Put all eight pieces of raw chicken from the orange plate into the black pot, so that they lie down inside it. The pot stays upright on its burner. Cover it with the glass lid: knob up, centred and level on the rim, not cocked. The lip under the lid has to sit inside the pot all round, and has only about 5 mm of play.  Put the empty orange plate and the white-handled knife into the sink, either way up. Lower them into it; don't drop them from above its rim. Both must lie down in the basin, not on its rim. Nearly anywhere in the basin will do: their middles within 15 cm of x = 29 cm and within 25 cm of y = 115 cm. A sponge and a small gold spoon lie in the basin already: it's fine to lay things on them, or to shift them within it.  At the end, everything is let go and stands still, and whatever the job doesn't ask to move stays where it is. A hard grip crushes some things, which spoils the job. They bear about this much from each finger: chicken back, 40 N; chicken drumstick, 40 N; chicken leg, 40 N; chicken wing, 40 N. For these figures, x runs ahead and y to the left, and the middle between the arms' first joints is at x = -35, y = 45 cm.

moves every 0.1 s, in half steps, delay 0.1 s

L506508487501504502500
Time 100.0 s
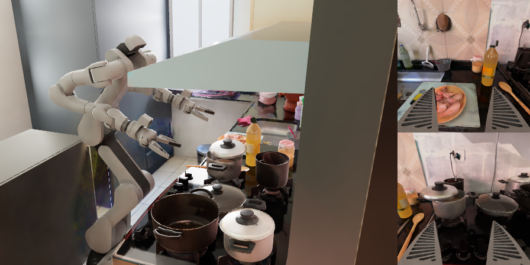C521 R475668633587536467464503407119e331617708 L521664756589534470468501405119e367616811

L513514476501506504500
L529530445503514508500
L541544419506522511500
L552554398507526514474
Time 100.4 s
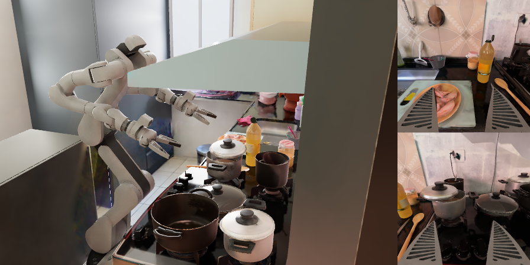C521 R475668633587536467464503407119e331617708 L525670749585539464461500408119e375626812

L559560387508528516474
L545558385509514518466
L530556389510500522478
L507558402514482527478
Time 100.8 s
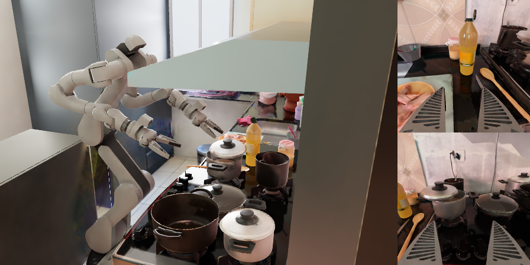C521 R475668633587536467464503407119e331617708 L531684726573553456449499414073e402651806

L490558408515468529489
L480548411510468528488
L479544418508468527494
L483534442506478521491
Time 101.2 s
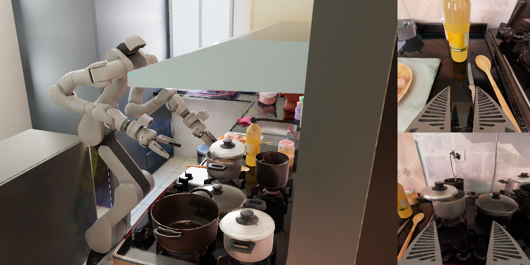C521 R475668633587536467464503407119e331617708 L529697708568570477468500405051e414662774

L485520454502488516494e498478413
L492508479501494508500
L497500491
L499500496
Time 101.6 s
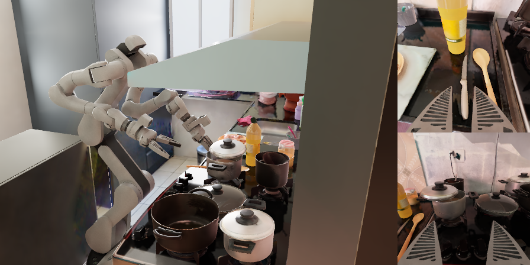C521 R475668633587536467464503407119e331617708 L527701702564576485477500403044e413658756

L499500496
L499500496
L499500496
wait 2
L501504497
L503508497
L510520498
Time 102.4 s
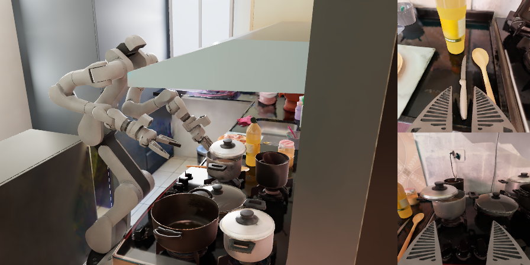C521 R475668633587536467464503407119e331617708 L527701701563576484476500403044e413658756

L516530498
L522532496
Re493500488 L524534496499498496500e515512522
Re491500488 L520528497e516512526
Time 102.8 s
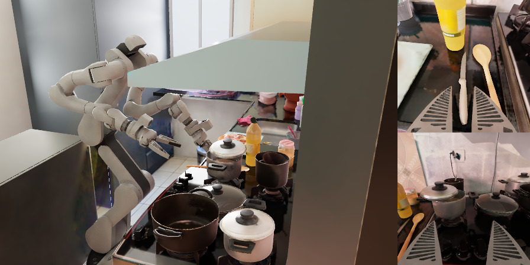C521 R475668633587536467464503407119e331617707 L530708699562576484476499403044e415659757

L519522506
L512510504
L508504504
L505500502500500500460
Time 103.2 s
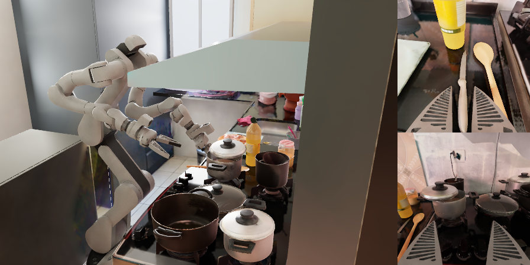C521 R475668633587536468464503407119e330617706 L531711700563576485477500403044e417660760

L505498502500500500460e516508515
R501500504498498501500 L499488503500500500477e515508518
R505502507 L500478513503500497483
R518504525488488502500 L492460514500508494483
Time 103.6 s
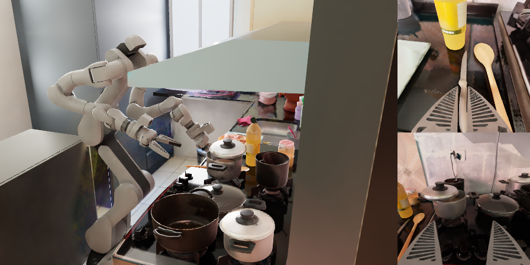C521 R475668633588536468465503407119e330617705 L532710700563576485477500403018e418661763

R532506548480480503500 L487444522497514492483
R551506575469468503491 L490438548496522489490
R563508590463460503491 L496436565494526483490e512508655
R569510601458458502482 L516446596498520484490
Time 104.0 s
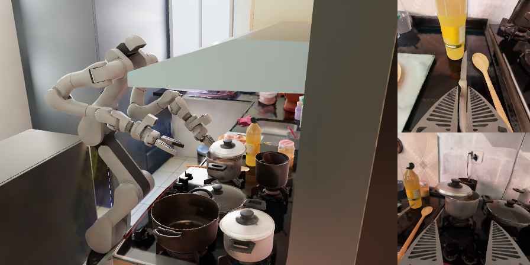C521 R482670644591534477481485403112e328620697 L530698706566570474466498406018e419663775

R569510602458456502486 L532454612500514483490
R569512601457456505480 L540464615499508485490
R571512602457456505486 L545468618496504489490
R572510597457456505480 L550472618497502491490
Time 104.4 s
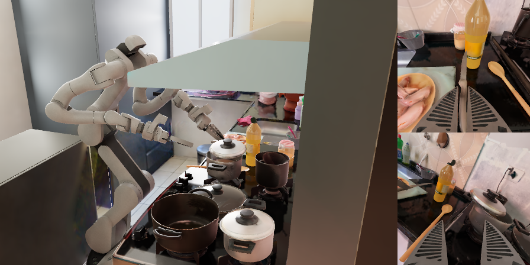C521 R497674668594534498515454413079e332633679 L540689733572561467458500409018e418657805

R571508595456456503486 L551474616497502491490
R571508589456456501480 L558486611496498495490
R570510585457456499487 L563496609497494499490
R566512576461454493480 L576504604499488504490
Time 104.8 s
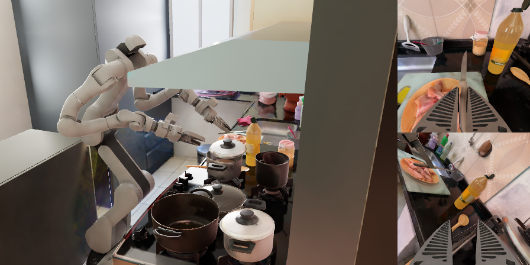C521 R509678689590539518541432439050e347647661 L552686759575558468460500408017e418651818

R564514570464452490486 L588508600502484510490
R558520572467450485491 L591510599502484512490e601498519
R554522567470448481500 L594508600502484512490e601486525
R551526569472446482495 L597510607504482511490
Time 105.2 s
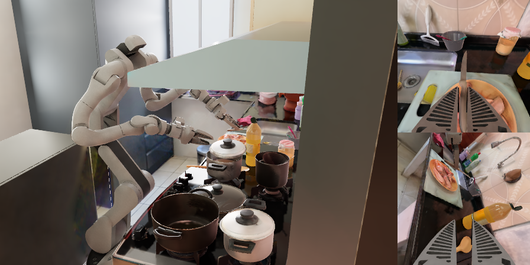C521 R519682703585538538550419468034e364654648 L567690777573564476470498405017e431651820

R552526566472448482500 L597508607502482512490
R554526566472448482494 L597506607502480512490
R556524565472448481500 L597506609504480511490
R559520562472448481495 L597506609504482511490e600434527
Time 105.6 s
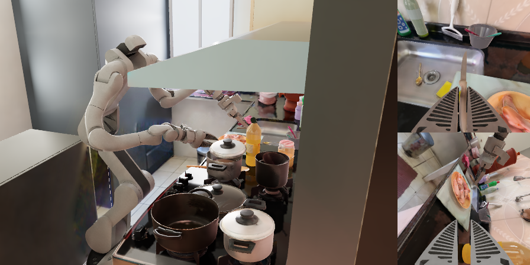C521 R527690719569538561547412503026e387657639 L585695799568572487483498401017e451646823

R561518563472448481500 L599502613504482511490e600420529
R558518560474454482494 L593494609505482507490
R555518558479460484500 L586490594502482506490
R545520552488474490500 L563488567501488504490
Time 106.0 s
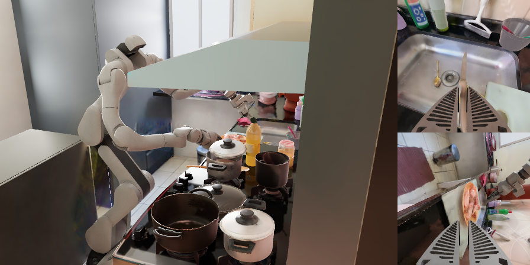C521 R535698732550544575531411532018e414656639 L601700819562579496495500400017e469633827

R537520544493486492500 L546478543500492500490
R520518531496494495500 L525482523
R511510519 L514484510e504476511
R505506509 L508488504e500482513
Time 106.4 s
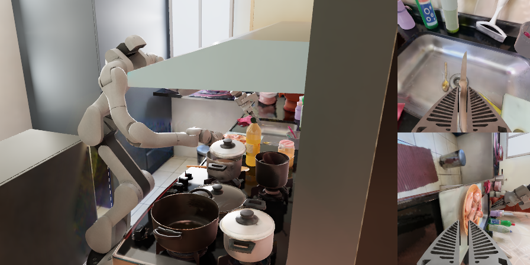C521 R541702740545546577524411539017e427654644 L608699826560580499499500400017e477626826

R503504503 L504490511
L504494505
L503494501
L503494501
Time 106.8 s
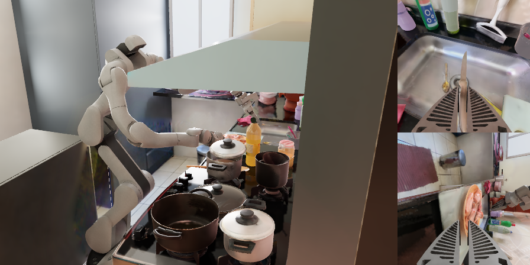C521 R541702741545545577524411539017e427654645 L608699827561580500499500400017e477625827

L502496499
hold
hold
hold
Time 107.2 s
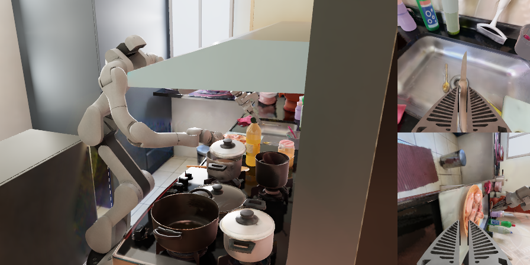C521 R541702741544546577523411539017e427654645 L608698827561579500500500400017e477625827

R503502503 L500510500
R505504507 L500522500501500504490
R505508515 L496552499501500508490
R508512523 L498566501500500511490
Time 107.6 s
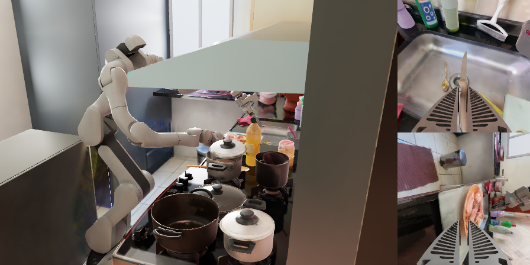C521 R541703742545546577523411539017e428654646 L608702827559581500499500400017e478624827

R511512526 L499582503500498513490
R514512527 L501586504500498513490
R514508527 L506580498499500509490e548478468
R513506525 L511566500498498507490
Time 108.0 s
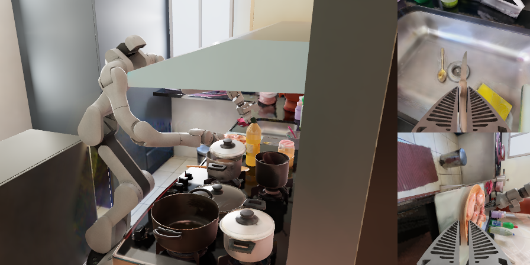C521 R543706747544546577523411540017e430654650 L606721827551586500499501400017e485622822

R512504521 L517546505
R511504519 L519534499
R509502514 L515524495
R505502509 L511516494
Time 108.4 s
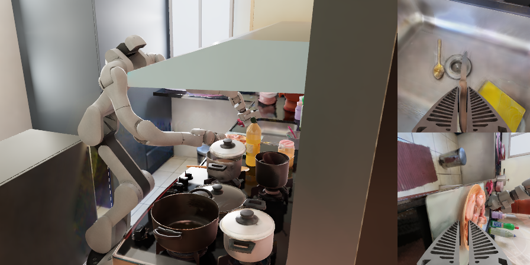C521 R546707751544546577523411539017e433654654 L608731828549587500500500400017e493619816

R503504503 L507504495
R501504502 L503498497
R500502500500500500483 L497484497500502500517
R499502498498500501483 L489472500500502500517
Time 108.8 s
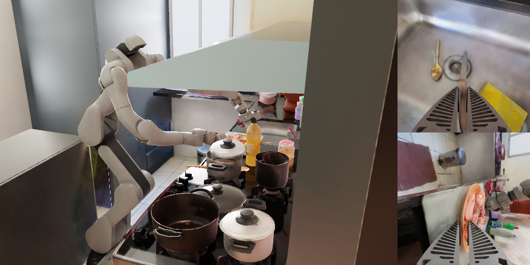C521 R546708752545545577523411539011e433654654 L609732827550587500500500400018e494618815

R499492498498500501495 L474452503501500502515
R500480500 L463438505
R499464498 L458424501500500500500
R499450496504504501496 L455414499497498497500
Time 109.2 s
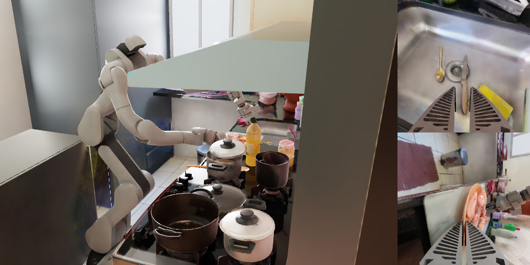C521 R546707751544547576523412541005e432654654 L607718826551586499501499400032e485621822

R485444488504512501496 L450406493488496490500
R472446481503518501496 L450398484481494483500
R456446472503524501496 L445402478478494480500
R446444464503530501496 L447398471475492479500e409550514
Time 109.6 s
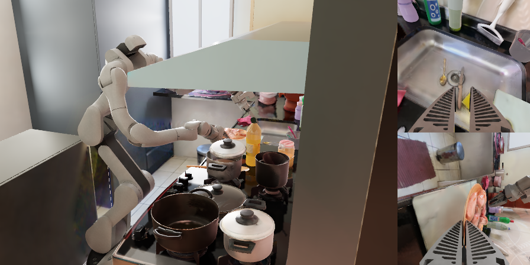C521 R543694747553546571527411538005e421658651 L599689825564576492505485401032e467629831

R439446463503532501496 L453410470478492480500e421536512
R437446461503532501496 L459418481480492482500
R443452466503528501496 L471448485487496488500
R450456469503526503496 L481474488491498493500
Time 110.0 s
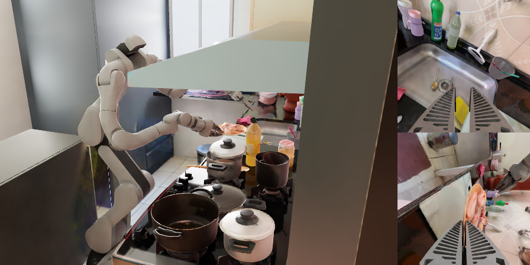C521 R533684739567546559534411532005e403662650 L593672821574565486507471405032e455635832

R466470478503518501496 L489490493e476490517
R478478487503512501496 L494502496e482474526
R488492491501506502496 L496508508
R496494499 L498506505
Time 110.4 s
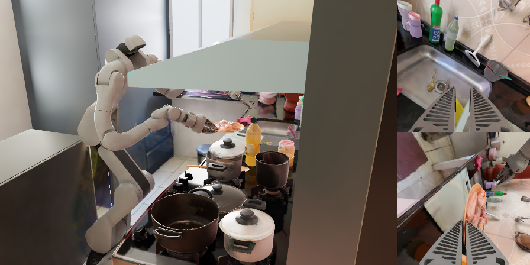C521 R527679735572547551538412527005e393663653 L591669820576563484507467406032e451635834

R498496501 L500504500
R500496500
R500496500
hold
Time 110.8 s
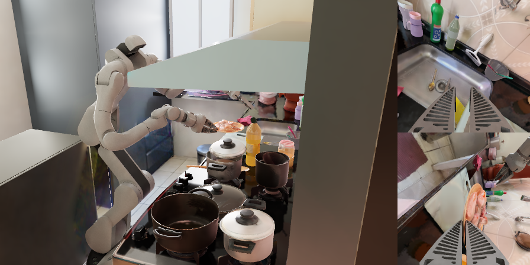C521 R527678735573547551538412526005e392663653 L591670820576563484507468406032e450634834

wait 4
R499494492
R497488486500502500496
R490478472500504500496
R486466461502506499496
R479452442502508499496
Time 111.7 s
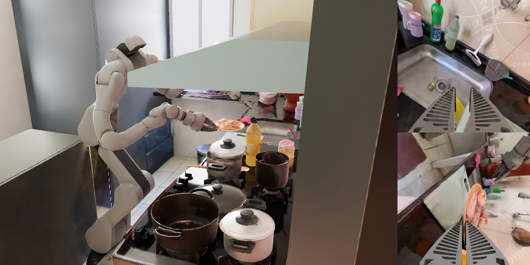C521 R527674730574546549538411525005e391662651 L591670820576563484507467406032e450634834

R475444431501510502496
R472434419501512502496
R471426415501512502496
R469432409501514502496
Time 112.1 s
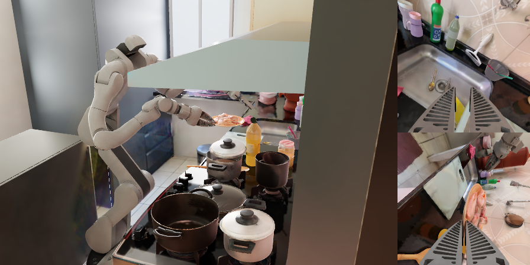C521 R523660714578546542540411521005e386660645 L591670820576563484507467406032e450634834

R470436407500514500496
R474452399501514502496
R476462394501514502496e460462444
R479478384499514503496e448458451
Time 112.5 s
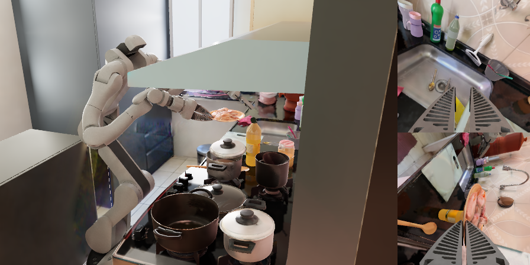C521 R518645688583545532542411515005e380655637 L591670820576563484507467406032e450634834

R481486379499516503496
R482498376499516504496
R486504373501516504496
R487504371503516501496e456482501
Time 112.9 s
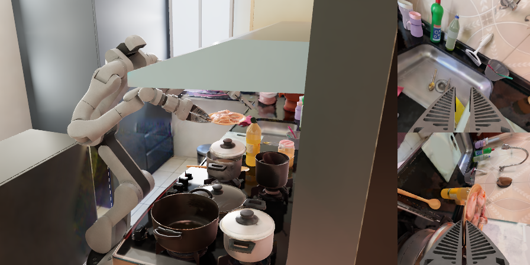C521 R516641663586546521544411512005e372649632 L591670820576563484507467406032e450634834

R485504371503516501496e461482499
R479508372501516502496
R476508370501516502496
R470512371503516501496
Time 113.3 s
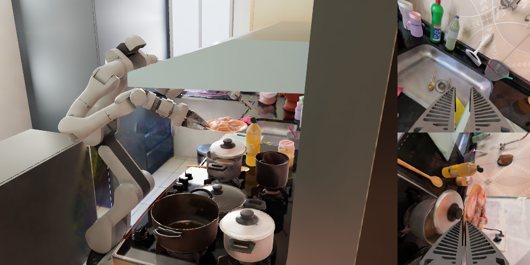C521 R512640635588546510546411506005e365647633 L591670820576563484507467406032e450634834

R465512370503516501496
R460516372503516501496e475486501
R458516373503516501496e477484496
R456520373503514501496
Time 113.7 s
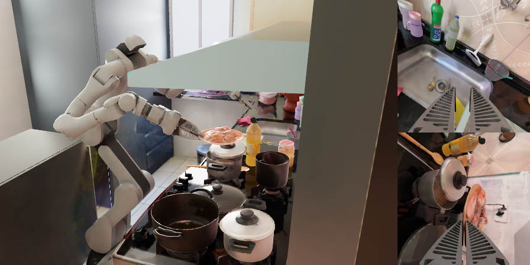C521 R505642606589546498546411500005e361645634 L591670820576563484507467406032e450634834

R458516373503514501496
R457516371501516502496
R458514373501516502496
R454514374501514502496
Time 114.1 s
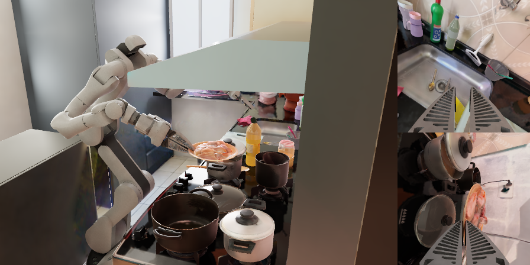C521 R495646579587548488548413493005e359642631 L591670820576563484507467406032e450634834

R453512372501514502496
R452512375501514504496e503468463
R450512376502512506496e506462457
R449520384503512508496
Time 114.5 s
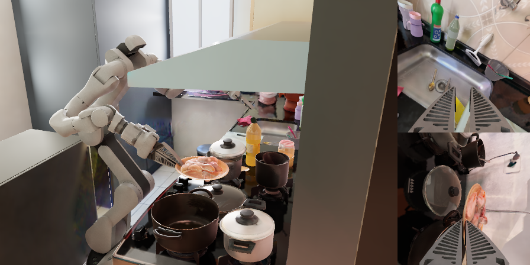C521 R483651549582552478551415486005e361637625 L591670820576563484507467406032e450634834

R451520390503512508496
R462512403503508508496
R471508415503506508496
R483506442502504506496
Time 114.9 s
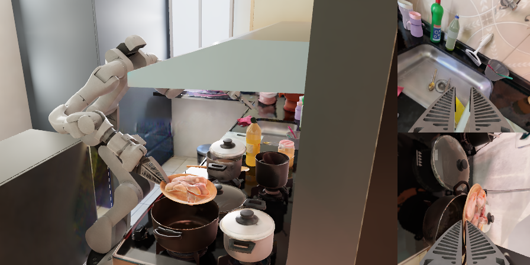C521 R472657528576559473556419480005e364631617 L591670820576563484507467406032e450634834

R490504461501502504496
R498502477501500504496
R504496488
R508492497
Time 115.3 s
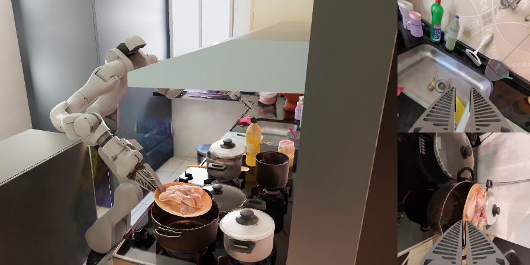C521 R470659522573562472558422479005e367627614 L591670820576563484507467406032e450634834

R507494502
R508494504
R508494505
R508492505
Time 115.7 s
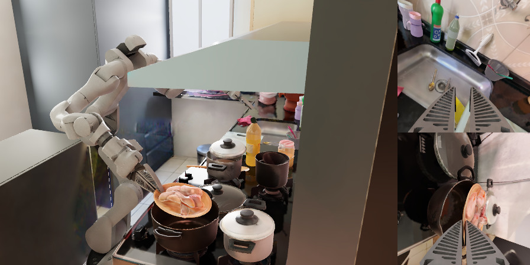C521 R470659521573562472558422479005e368627613 L591670820576563484507467406032e450634834

R505494502
R504496501
hold
hold
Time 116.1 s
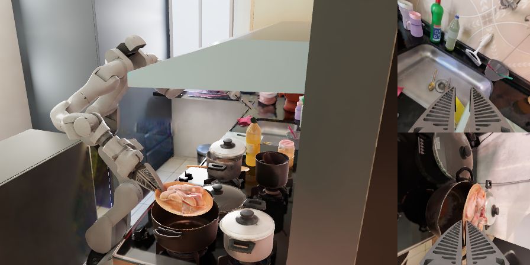C521 R471658522574562473558421479005e368627613 L591670820576563484507467406032e450634834

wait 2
R500504500503502501496
R500506500503502503496
R499516498505504509496
R499522498509504512496
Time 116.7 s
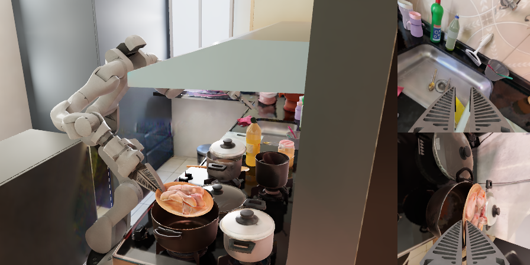C521 R471659522573563474559422477005e369626612 L591670820576563484507467406032e450634834

R501526496510506516496
R500526494511508517496
R501522496514510514496
R503520497517512511496
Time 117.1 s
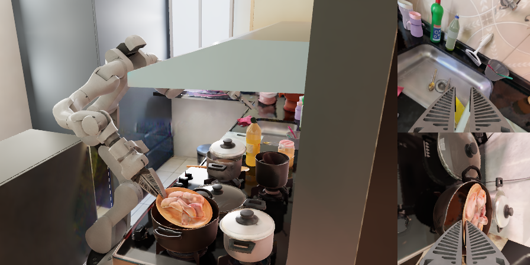C521 R472665523565572476565431469005e371623610 L591670820576563484507467406032e450634834

R504516499517518506496
R504508501518524502496
R507510508521528499496e492494501
R506514511523528498496e490494502
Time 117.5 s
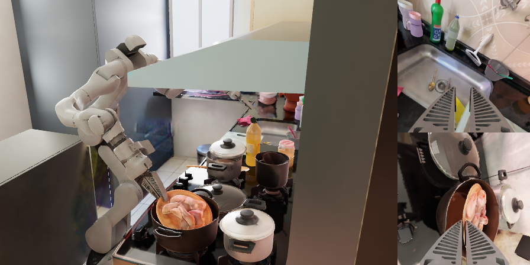C521 R474668523560577478561438451005e373621608 L591670820576563484507467406032e450634834

R502516510523528498496
R504512511522528496496
R507502512521528492496
R507496514520528491496
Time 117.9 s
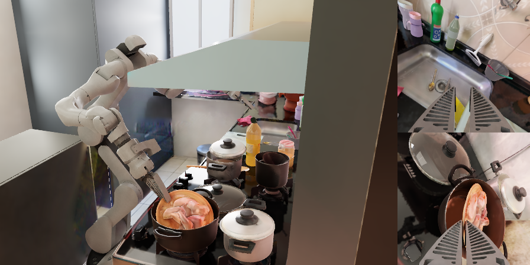C521 R475669525559578478547445431005e372621608 L591670820576563484507467406032e450634834

R507490514522528490496e492498501
R509486514520526491496e492494501
R505490509518526491496
R506490511520528491496
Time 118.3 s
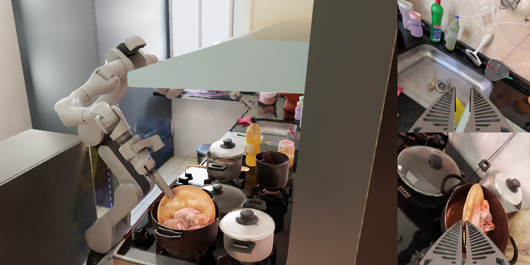C521 R478667529561577479529454416005e372622609 L591670820576563484507467406032e450634834

R509486507519528489496
R511482507517526489496
R510482505518526491496
R512482504518524491496
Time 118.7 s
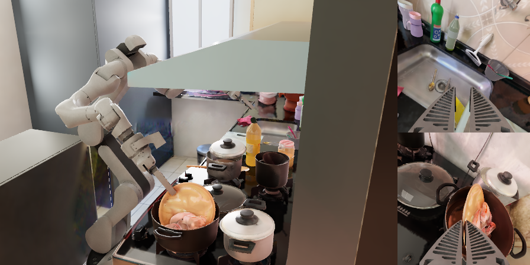C521 R480665531562575478508465407005e373624609 L591670820576563484507467406032e450634834

R512482504518524491496
R512482504517524489496
R512482504517522489496
R513482506516520492496e519498493
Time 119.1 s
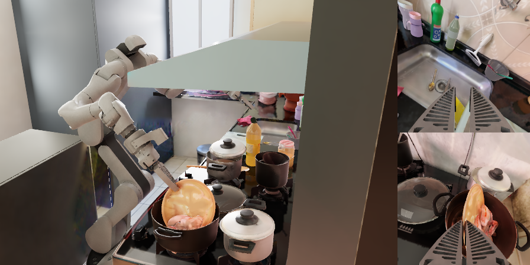C521 R483661532564573477490478403005e377625608 L591670820576563484507467406032e450634834

R514480508512516493496e516494492
R511480507509514497496
R512480509509512497496
R512478510509510495496
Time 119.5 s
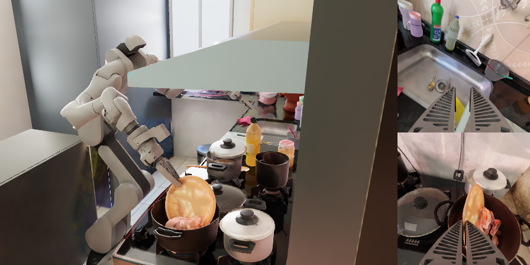C521 R486658534564573476478488403005e381625607 L591670820576563484507467406032e450634834

R513478512507508495496
R514480516505508496496
R515480518505506496496
R516480520503504497496e505494496
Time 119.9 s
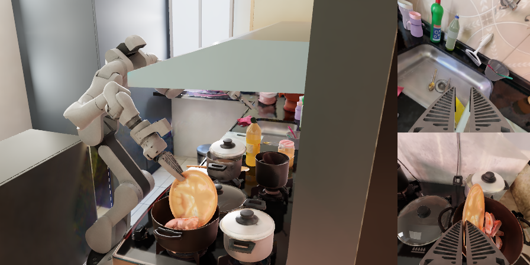C521 R489653536566571475472492404005e385625606 L591670820576563484507467406032e450634834

R516480520501502497496e501492496
R511480517501502497496
R510476516501502496496
R509468514
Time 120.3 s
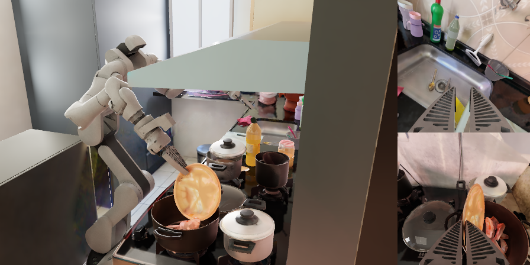C521 R492649540567570475471494405005e386624606 L591670820576563484507467406032e450634834

R505462509499500496496
R497462499495498498496
R496468501497498497496
R498468505497496497496
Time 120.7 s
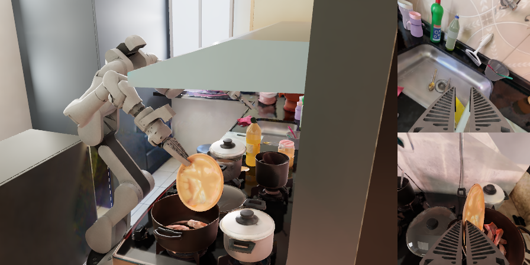C521 R494640541570567474471493405005e386621605 L591670820576563484507467406032e450634834

R498478505
R499490504e483482495
R499496503e484486497
R494506496
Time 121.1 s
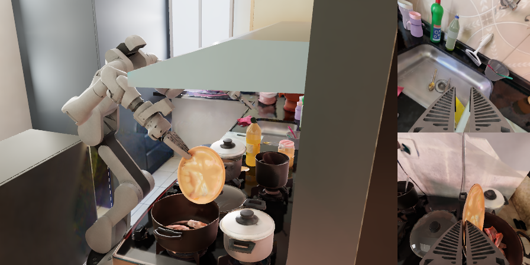C521 R494635542571565474472493404005e384619604 L591670820576563484507467406032e450634834

R496506499
R497504499
R497504499
hold
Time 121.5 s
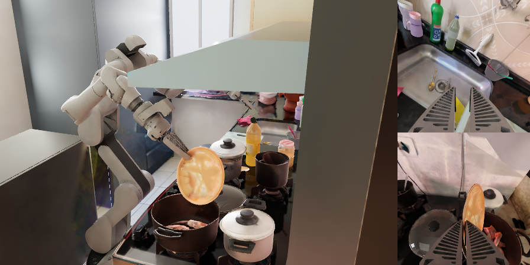C521 R494635542571566474472493404005e384618604 L591670820576563484507467406032e450634834

hold
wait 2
R500498506496496499496 L493494488498502501500
R503498514491494499496 L489490474494502502500
R506502534485484501496 L474478441489504504500
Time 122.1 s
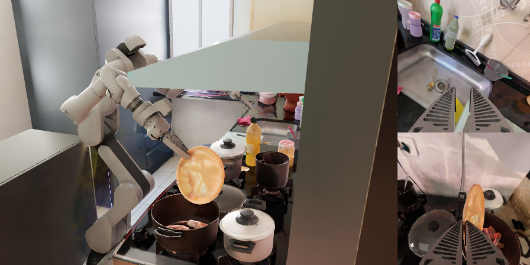C521 R494635542571565474473491404005e382618604 L591669819575563483507467406032e450634834

R508498546479478501496e450500514 L465466415482506504500e487488511
R509504560474470503496e439500518 L457456394478510504500e473468531
R508512569470466505496 L447462396479508508500
R507510572470466505496 L444460388477508508500
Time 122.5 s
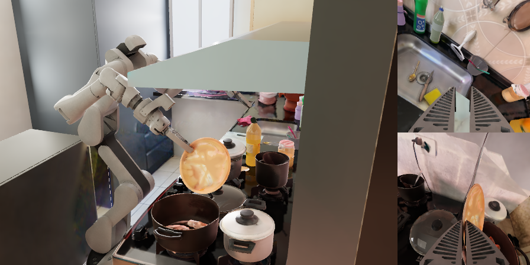C521 R496632552577559476493471405005e372619608 L582659797572562468503452413032e448632837

R510506573469466503496 L447456385477508506500e471458532
R512504572469466503496 L447454385477510506500e471448536
R510502573469466503496 L442462383477510508500
R510500575469466503496 L444460382477508508500
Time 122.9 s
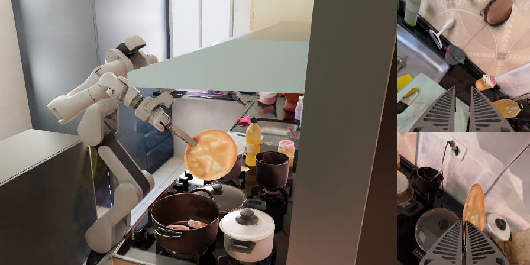C521 R498631564581556480512452413005e364621612 L572650775567558454500438421032e444626841

R511502577468468501496 L446454381475508507500e492464518
R513504583466468500496 L448454381475510507500e494452524
R513506589466468500496 L443464380480510509500
R515506593466470500496 L444468376484510510500
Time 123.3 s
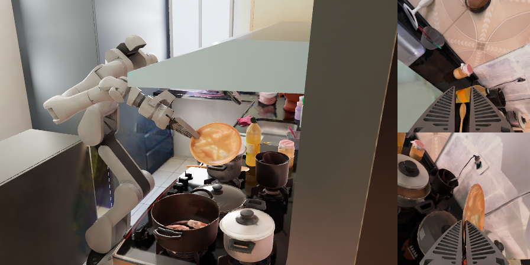C521 R501630579584552486530432433005e357622616 L562641750561552440499425434032e444620844

R515508594466470500496 L448468374486510509500e534454511
R516508596466470500496 L450470374488510509500e545432513
R515506594466470500496 L444486371491510512500
R516506596466470500496 L444484371493510511500
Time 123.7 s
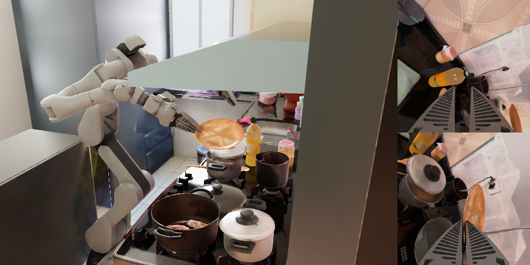C521 R504630597587548491542418461005e352622619 L550636724552550431501419442032e452612844

R516508596466470500496 L449472372492510507500e583424482
R515506588470472498496 L453468372492510507500e590408473
R514506578474474499496 L455470376492510507500
R510504556483482500496 L464452377491508503500
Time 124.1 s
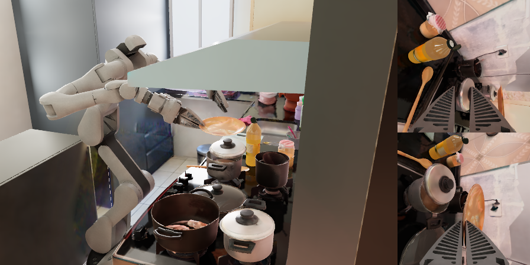C521 R507630614589546497546412490005e350619619 L537637696540551424507416447032e470601839

R506502538489488500496 L468440371490508502500e618576414
R503502520496494499496 L454430344486512503500e629614382
R502502510 L438418325482516504500e623592359
R502500506 L452422356482512502500
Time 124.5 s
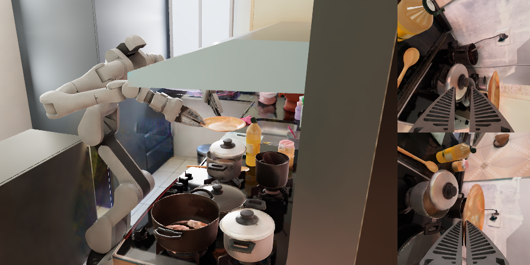C521 R508631620589546500546411500005e350618618 L528635673532551420510415449032e490608824

R502500506 L463446386487508505500
R501500504 L472470423491506505500
L484476450494504502500e529480464
L494488477e517474487
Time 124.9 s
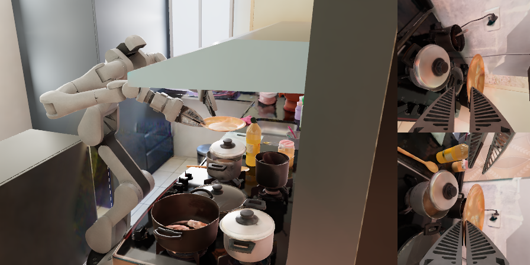C521 R508631620589546500546411500005e350618618 L520628652525546415510411455032e502615805

L505484496
L502494499
hold
hold
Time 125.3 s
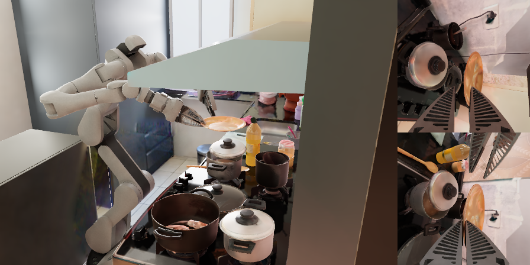C521 R508631621589546500546411500005e350618618 L520626651525546415510411455032e504612803

L502500495
L503504490
L505510479498500501500e512480491
L509512467e517474483
L521508465498500501500
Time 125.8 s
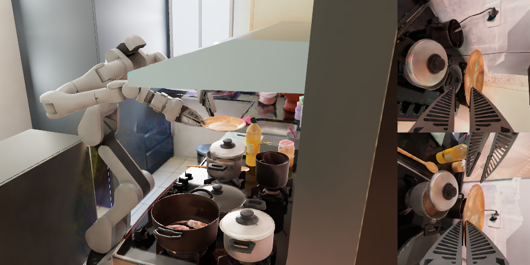C521 R508631621589546500546411500005e350618618 L520628647524546414511411455032e505611801

L516510458
L506514464498502501500
L504508471e512486481
L502504482e511478490
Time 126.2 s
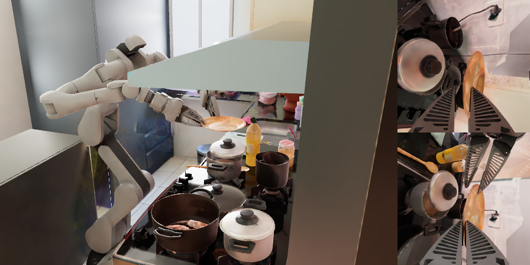C521 R508631621589546500546411500005e350618618 L523631640524545414511411456032e507610797

L506494493
L504496499498498501468
L500502500498498501468
L498502501500500500487
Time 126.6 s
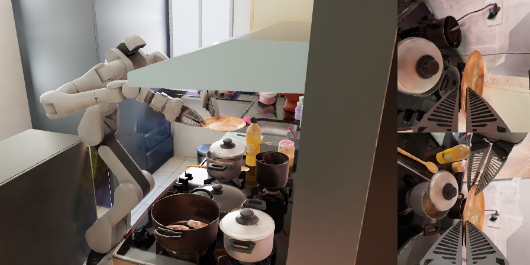C521 R508631621589546500546411500005e350618618 L524631639525544414512410457005e509607795

L497502499500502500495e503492501
L497502499500502500495
L497500499500500500495
hold
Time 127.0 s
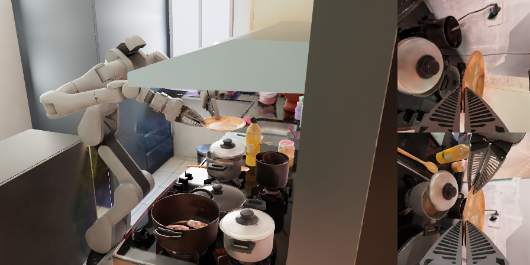C521 R508631621589546500546411500005e350618618 L524631639524544414511410457005e509607796

hold
R492496501500500500532 L500500511
R484490502500500500532 L499498522500498500495
R470486494503504501522 L505498556500492500495
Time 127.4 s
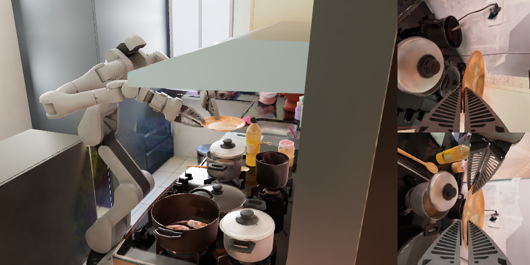C521 R507630621589546500546411500023e350618619 L524631640524544414511410457005e508606798

R460488489506506500500 L510500586501486502495
R467500474518516502500 L513506617503482503495
R477512461527524503500 L513508636503480503495
R495520444536534504510 L516510643503480501495
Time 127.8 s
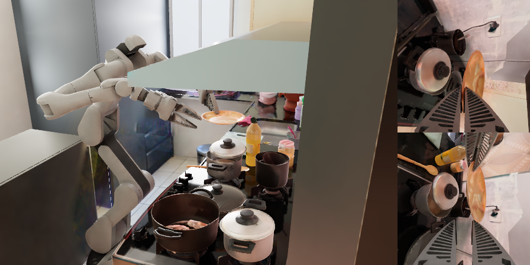C521 R501629619588547498546412488035e346621623 L524629658531544416515410459005e501603812

R504530437544540503510 L517516645504478501495
R511530432544542503515 L525524650507474502495e367414608
R513528429544542503511 L534530651507470502495e343482594
R514530429543540501516 L533556667507464508495e336582581
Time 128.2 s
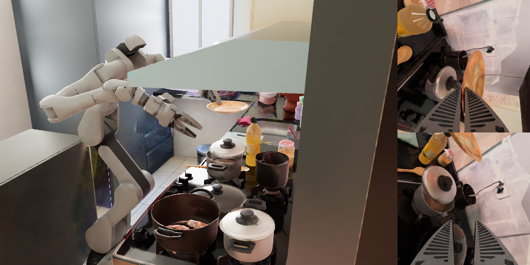C521 R501637608585552491541424449051e351624621 L529625682544542421518409462005e483591833

R516532426542540498512 L538568697507456512495e314626579
R519536423543542495513 L561572737507444512495e288632580
R521538422544542492508 L585580778507432512495e270614576
R522538420543542489500 L599592805509424514495e263582568
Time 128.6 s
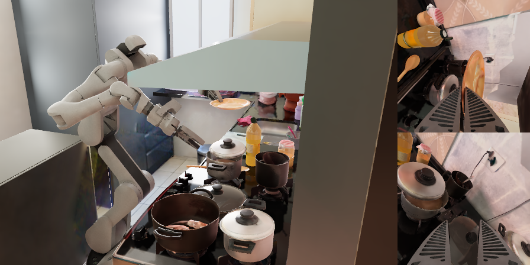C521 R504648595581556486522447418069e361631619 L532625696552540425522409466005e467602840

R524542421543542489500 L598598815512420515495e277548554
R522544422545542488500 L586598799512426515495e309518538
R522542422545542488500 L561586744507438514495e365498520
R522542432541538489500 L548566676502454512495
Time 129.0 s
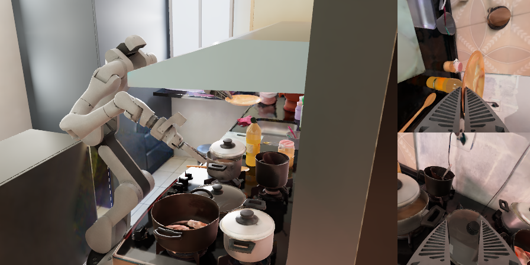C521 R509659581580557480494475403070e374643623 L549635743577545454538411475005e437611848

R521536441537532491500e566534518 L554540648500460506495
R515524460527522492500e539514507 L568542639500460506495
R506516470516516496500 L575550630499462509495e534482505
R502510487506508500500 L584554620500466511495e558474502
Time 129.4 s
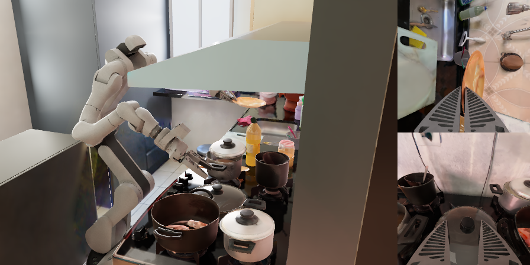C521 R512666571579557478474498404070e385649626 L561646773583551478549414487005e431611849

R501504496 L589560614500466513495
Re481486488 L591560609500466513495
R499502496e476484486 L596550610500466511495
R494504489 L598546611500466511495
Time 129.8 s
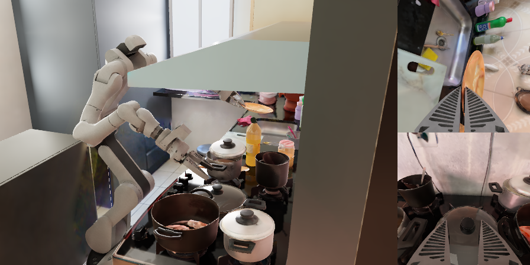C521 R513666571579557477472500404070e386649626 L577662795580560497560420500005e445607847

L601542612502466510495
L603536613501466508495
Re473480484 L607528616500466506495e590508461
Re470478483 L601516606501468504495e582524457
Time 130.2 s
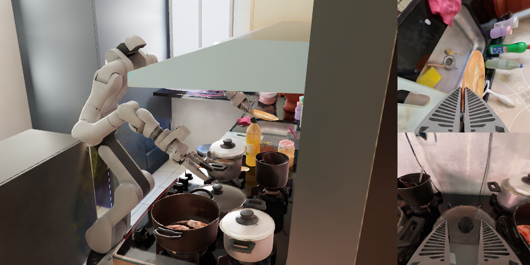C521 R512666571579558477472500404070e384648625 L593679817570569515568428514005e463605842

R495500493 L596504586498472501495
L573490559497480499495
L552484536497488499495
Re479484489 L527488516
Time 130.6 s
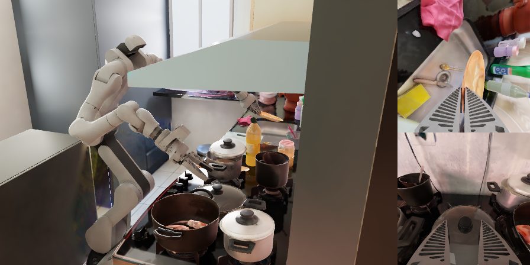C521 R512667570578558477472500404070e382646623 L607684833564572526568431525005e476609834

Re481484490 L513488506
R499502496 L503492503
L501496504
L501496504
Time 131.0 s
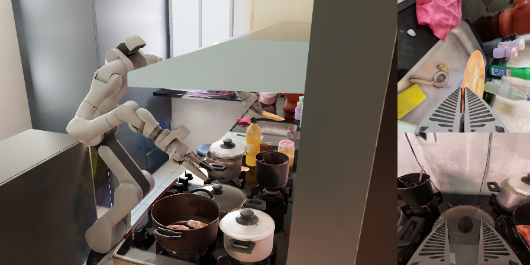C521 R512666570578558477472500404070e380644622 L609683834564572527567431527005e478609833

L501496504
L501496504
hold
hold
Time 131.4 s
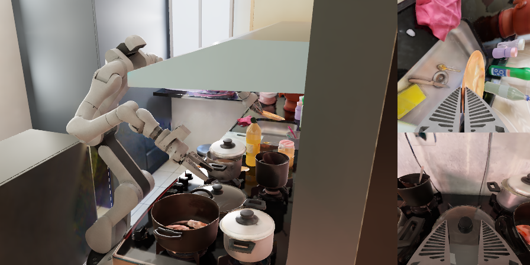C521 R512666570578558477472500404070e380644622 L609683834564572527567431527005e478609833

hold
R504506501 L503510503
R509510497 L506522504
R519518489 L512550504498498501495
R528524483e503492490 L517570505498496501495
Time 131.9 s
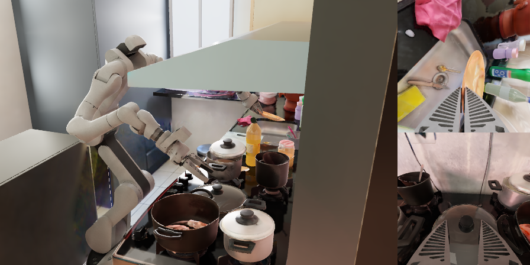C521 R513669570578558477472500404070e380644622 L610686835564572528567431527005e479611832

R536530482e509492490 L519590506497496503495
R539534477 L524600506497496503495
R537526478499500496495 L525594504496496501495
R534518481499500496495 L523586500496496501495
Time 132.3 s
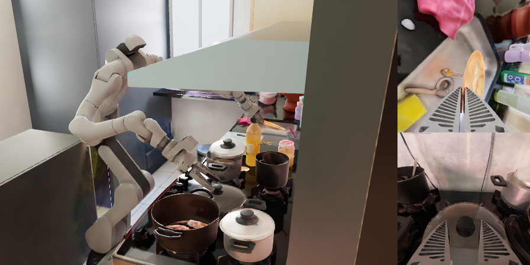C521 R520677567578558477472500404070e382643620 L613705838561573529567432529005e483618826

R523510487499500498495 L518572498
R516500490 L515560495
R509496495497500499460 L511550496
R506494498498500501460 L509544495
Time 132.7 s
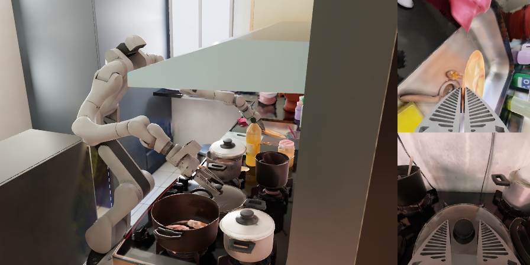C521 R523680565578558477471501404054e385644620 L616719840560574530567433531005e488623818

R504492499500500500460 L509534495e513516472
R502488499499500498460 L508528493e512514474
R506478498499498498460 L502522489
R508466497 L503510490
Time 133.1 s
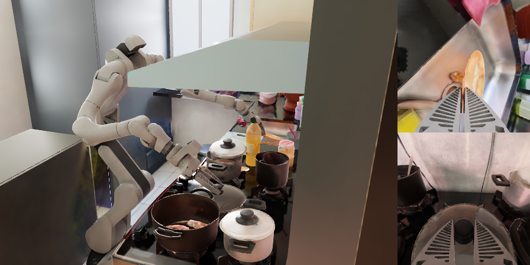C521 R523680565578558477472500404043e386644620 L617726840560574529567433531005e490625814

R526458497 L502500493500500500522
R545454494 L500498494500500500522
R562460490 L490488491500500500516
R575462485 L479480490
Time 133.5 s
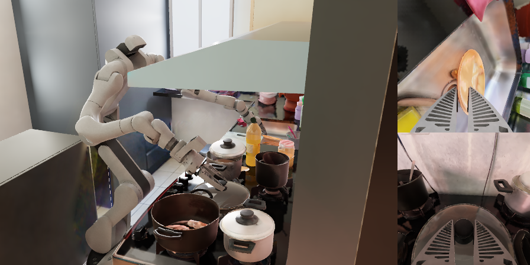C521 R529676566578559478473501404043e391642617 L618725838561574529567433531024e490626814

R571450485 L466466489
R561432482 L455454487
R541414485 L442440481
R524400491 L434430477
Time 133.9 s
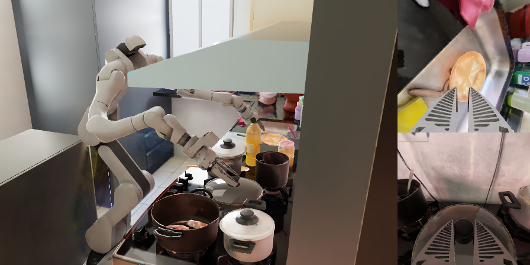C521 R541668564578559478472501404043e405638614 L610713835561574529567432531024e482625823

R503398486499502498490 L428420473
R489396476497504499490 L426414472
R463414456497508499490 L426412472
R441430443500512500490e468452465 L426412472
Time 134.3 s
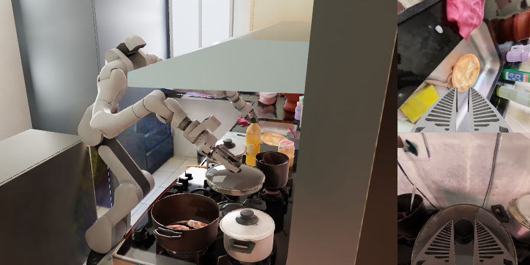C521 R539652561577559476470501405043e409633610 L599697829561574529567432531024e474619832

R419454425499514504490e446448464 L431422474
R404464405498518507490 L438432476
R406480407500516506490 L456456484
R413496419501514508490e444454480 L471476491
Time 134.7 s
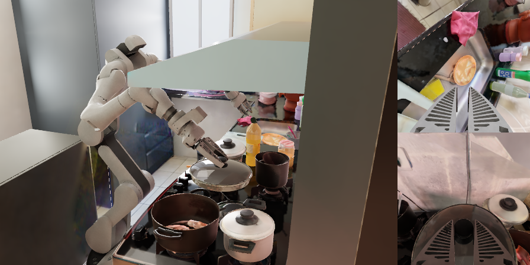C521 R523643546573560469461501408043e402624604 L587680824561574529567433531024e470609838

R420506414499512509490e446450481 L486492497e500472506
R426506408499512509490 L493500498e503478503
R429512411501512508490 L496502501
R434508411500510506490 L496506499
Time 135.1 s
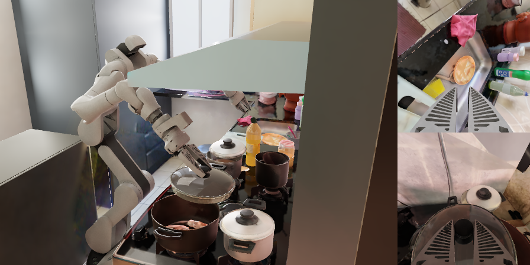C521 R507645529566566464453499412043e394616601 L585677824561574529567432531024e470604839

R441506421500508506490 L496506499
R447506430498508507490 L496506499
R465500451498506505490 L496506499
R479496467 L496504499
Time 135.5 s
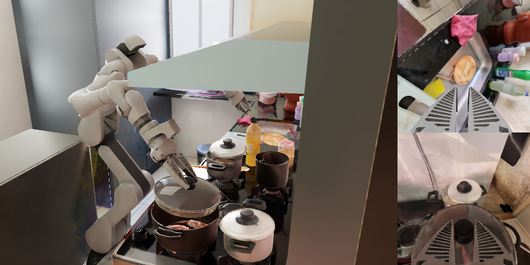C521 R495648515560569461448497415043e391610600 L585677824561574529567433531024e470604839

R495490485
R501488491
R503492497
R503492497
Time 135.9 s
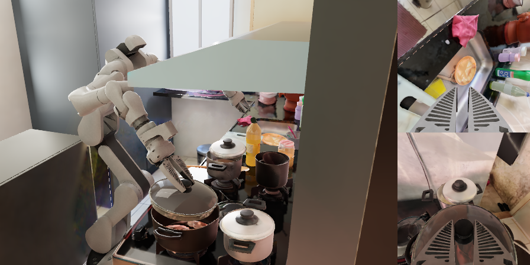C521 R493649512559570460447497415043e391609600 L584678823560574529567433531024e470604839

R504490499
R504490499
R503492497
R502496499
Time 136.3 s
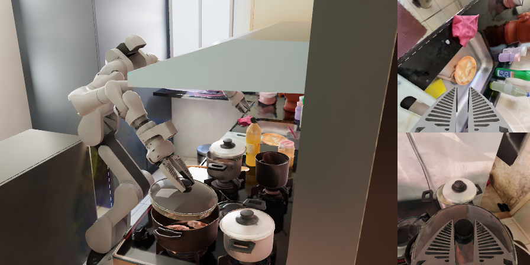C521 R493648512560569460447497415043e391609600 L584678823560574529567433531024e470604839

hold
hold
R500502500
R498506501
R497516503
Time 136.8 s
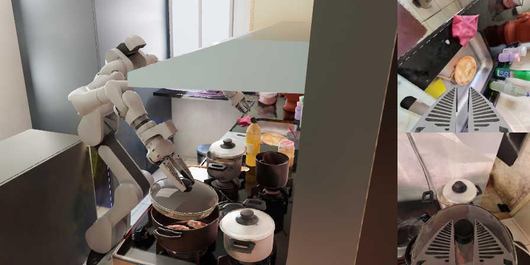C521 R493648511560569460447497415043e391609600 L584678823560574529567433531024e470604839

R497526503
R497532503
R498528501e507524506
R504520499e512520504
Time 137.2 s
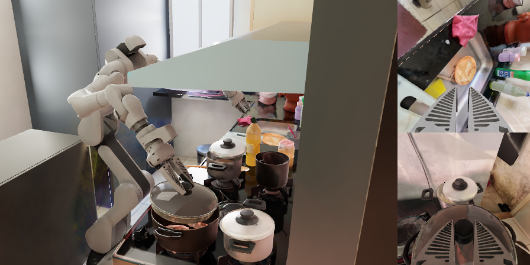C521 R492653511560569459447496415043e390612600 L584678823560574529567433531024e470604839

R514512503
R515508501
R513504495
R511504494
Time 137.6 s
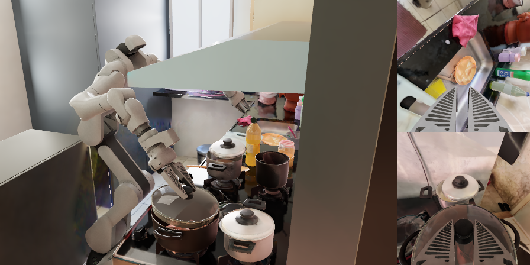C521 R495655512560569460447496415043e392614601 L584678823560574529567433531024e470604839

R507508495
R502510499499502498490
R498512501501502496490
R495516504498500494490
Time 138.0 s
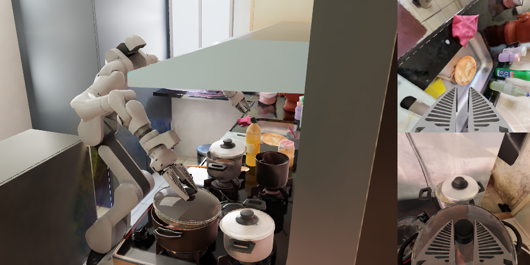C521 R496655511561568459446497416043e392616601 L584678823560574529567433531024e470604839

R493518505498500494490
R494524507499500496490
R493522505499500496490
R492516503498500494490
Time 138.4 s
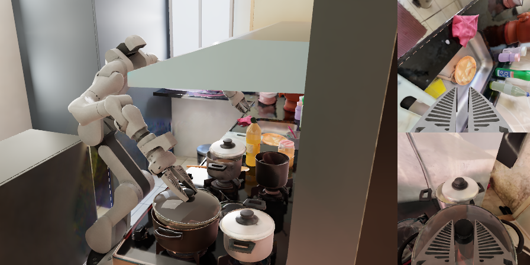C521 R495657511564565458446498416043e389620603 L584678823560574529567433531024e470604839

R493518505498500494490
R494520507498500494490
R493518505498500494490
R493516505498500494490
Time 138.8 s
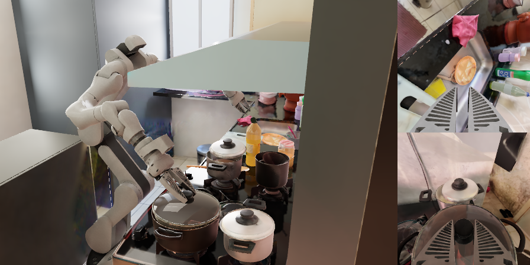C521 R494658511567560457446499416043e386624606 L584678823560574529567433531024e470604839

R493514505500498494490
R496512506
R497510503
R499506503
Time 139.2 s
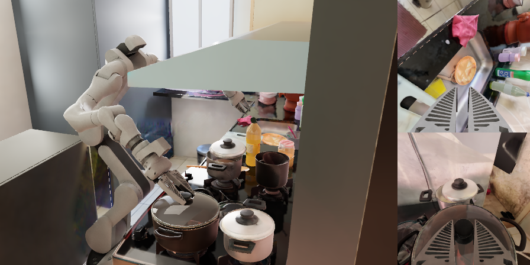C521 R493660512569558457447500415043e383627608 L584678823560574529567433531024e470604839

R499504503e502510506
R499504503e502510506
R501502504
hold
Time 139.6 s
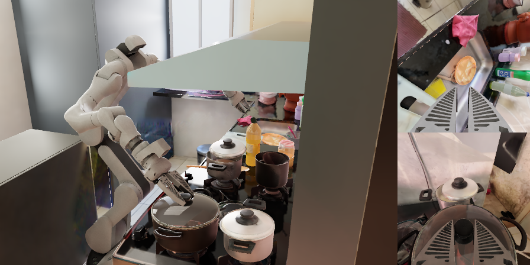C521 R493661512569558457447500415043e383628608 L584678823560574529567433531024e470604839

hold
R501500502500500500525
R501500502499500498525
R500500500499500498523
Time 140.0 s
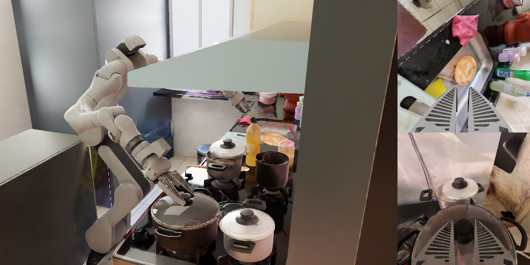C521 R493660512569557457447501415054e384628608 L584678823560574529567433531024e470604839

R497506499
R496506499
R497506499
hold
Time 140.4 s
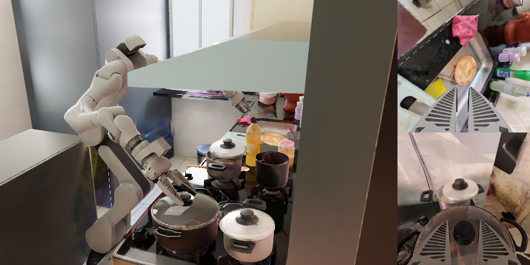C521 R493660512570557457447501415066e383628609 L584678823560574529567433531024e470604839

R496496501
R493492505
R483476513
R475464518
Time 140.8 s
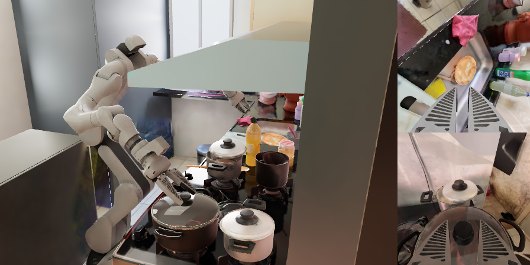C521 R492658512570556456447500415066e382628609 L584678823560574529567433531024e470604839

R465454526
R460448530
R462454531
R467460527
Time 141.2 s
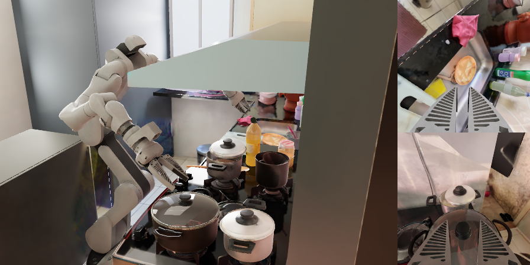C521 R485645517570556456447500415066e378626609 L584678823560574529567433531024e470604839

R477474519e475478496
R486486514e475478496
R491498505
hold
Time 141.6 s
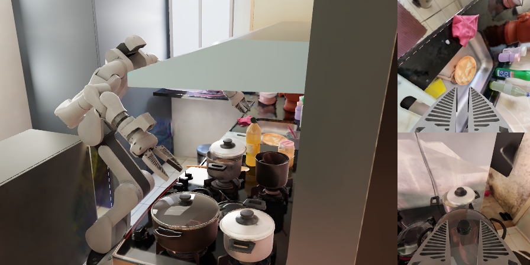C521 R481641519570557457447501415066e375623608 L584678823560574529567433531024e470604839

hold
hold
hold
hold
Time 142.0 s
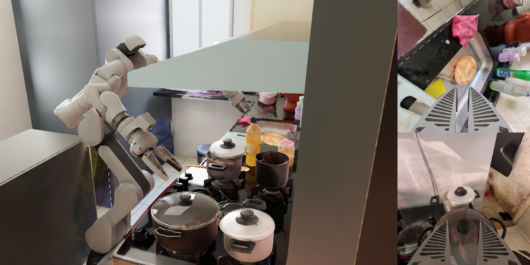C521 R481641519570557457447501415066e374623608 L584678823560574529567433531024e470604839

hold
hold
hold
hold
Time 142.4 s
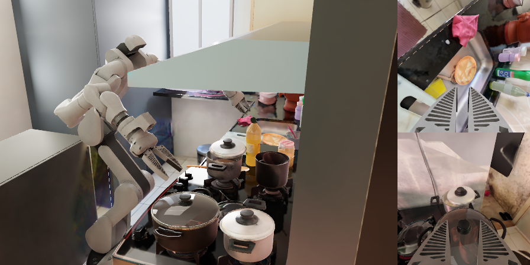C521 R481640519570557457447501415066e374623608 L584678823560574529567433531024e470604839

hold
hold
hold
hold
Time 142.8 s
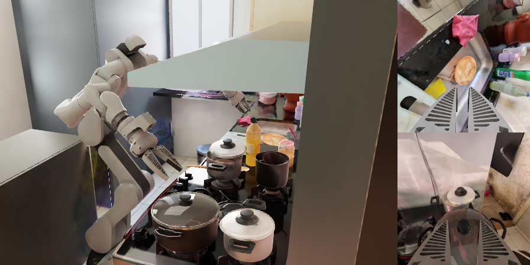C521 R481640519570557457447501415066e374623608 L584678823560574529567433531024e470604839

hold
hold
hold
hold
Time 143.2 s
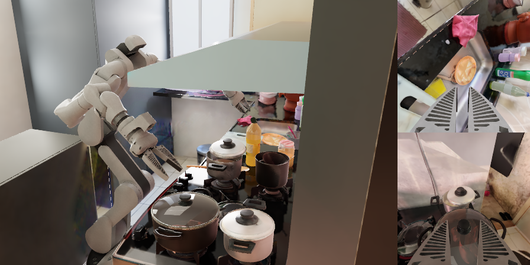C521 R481640519570557457447501415066e374623608 L584678823560574529567433531024e470604839

done
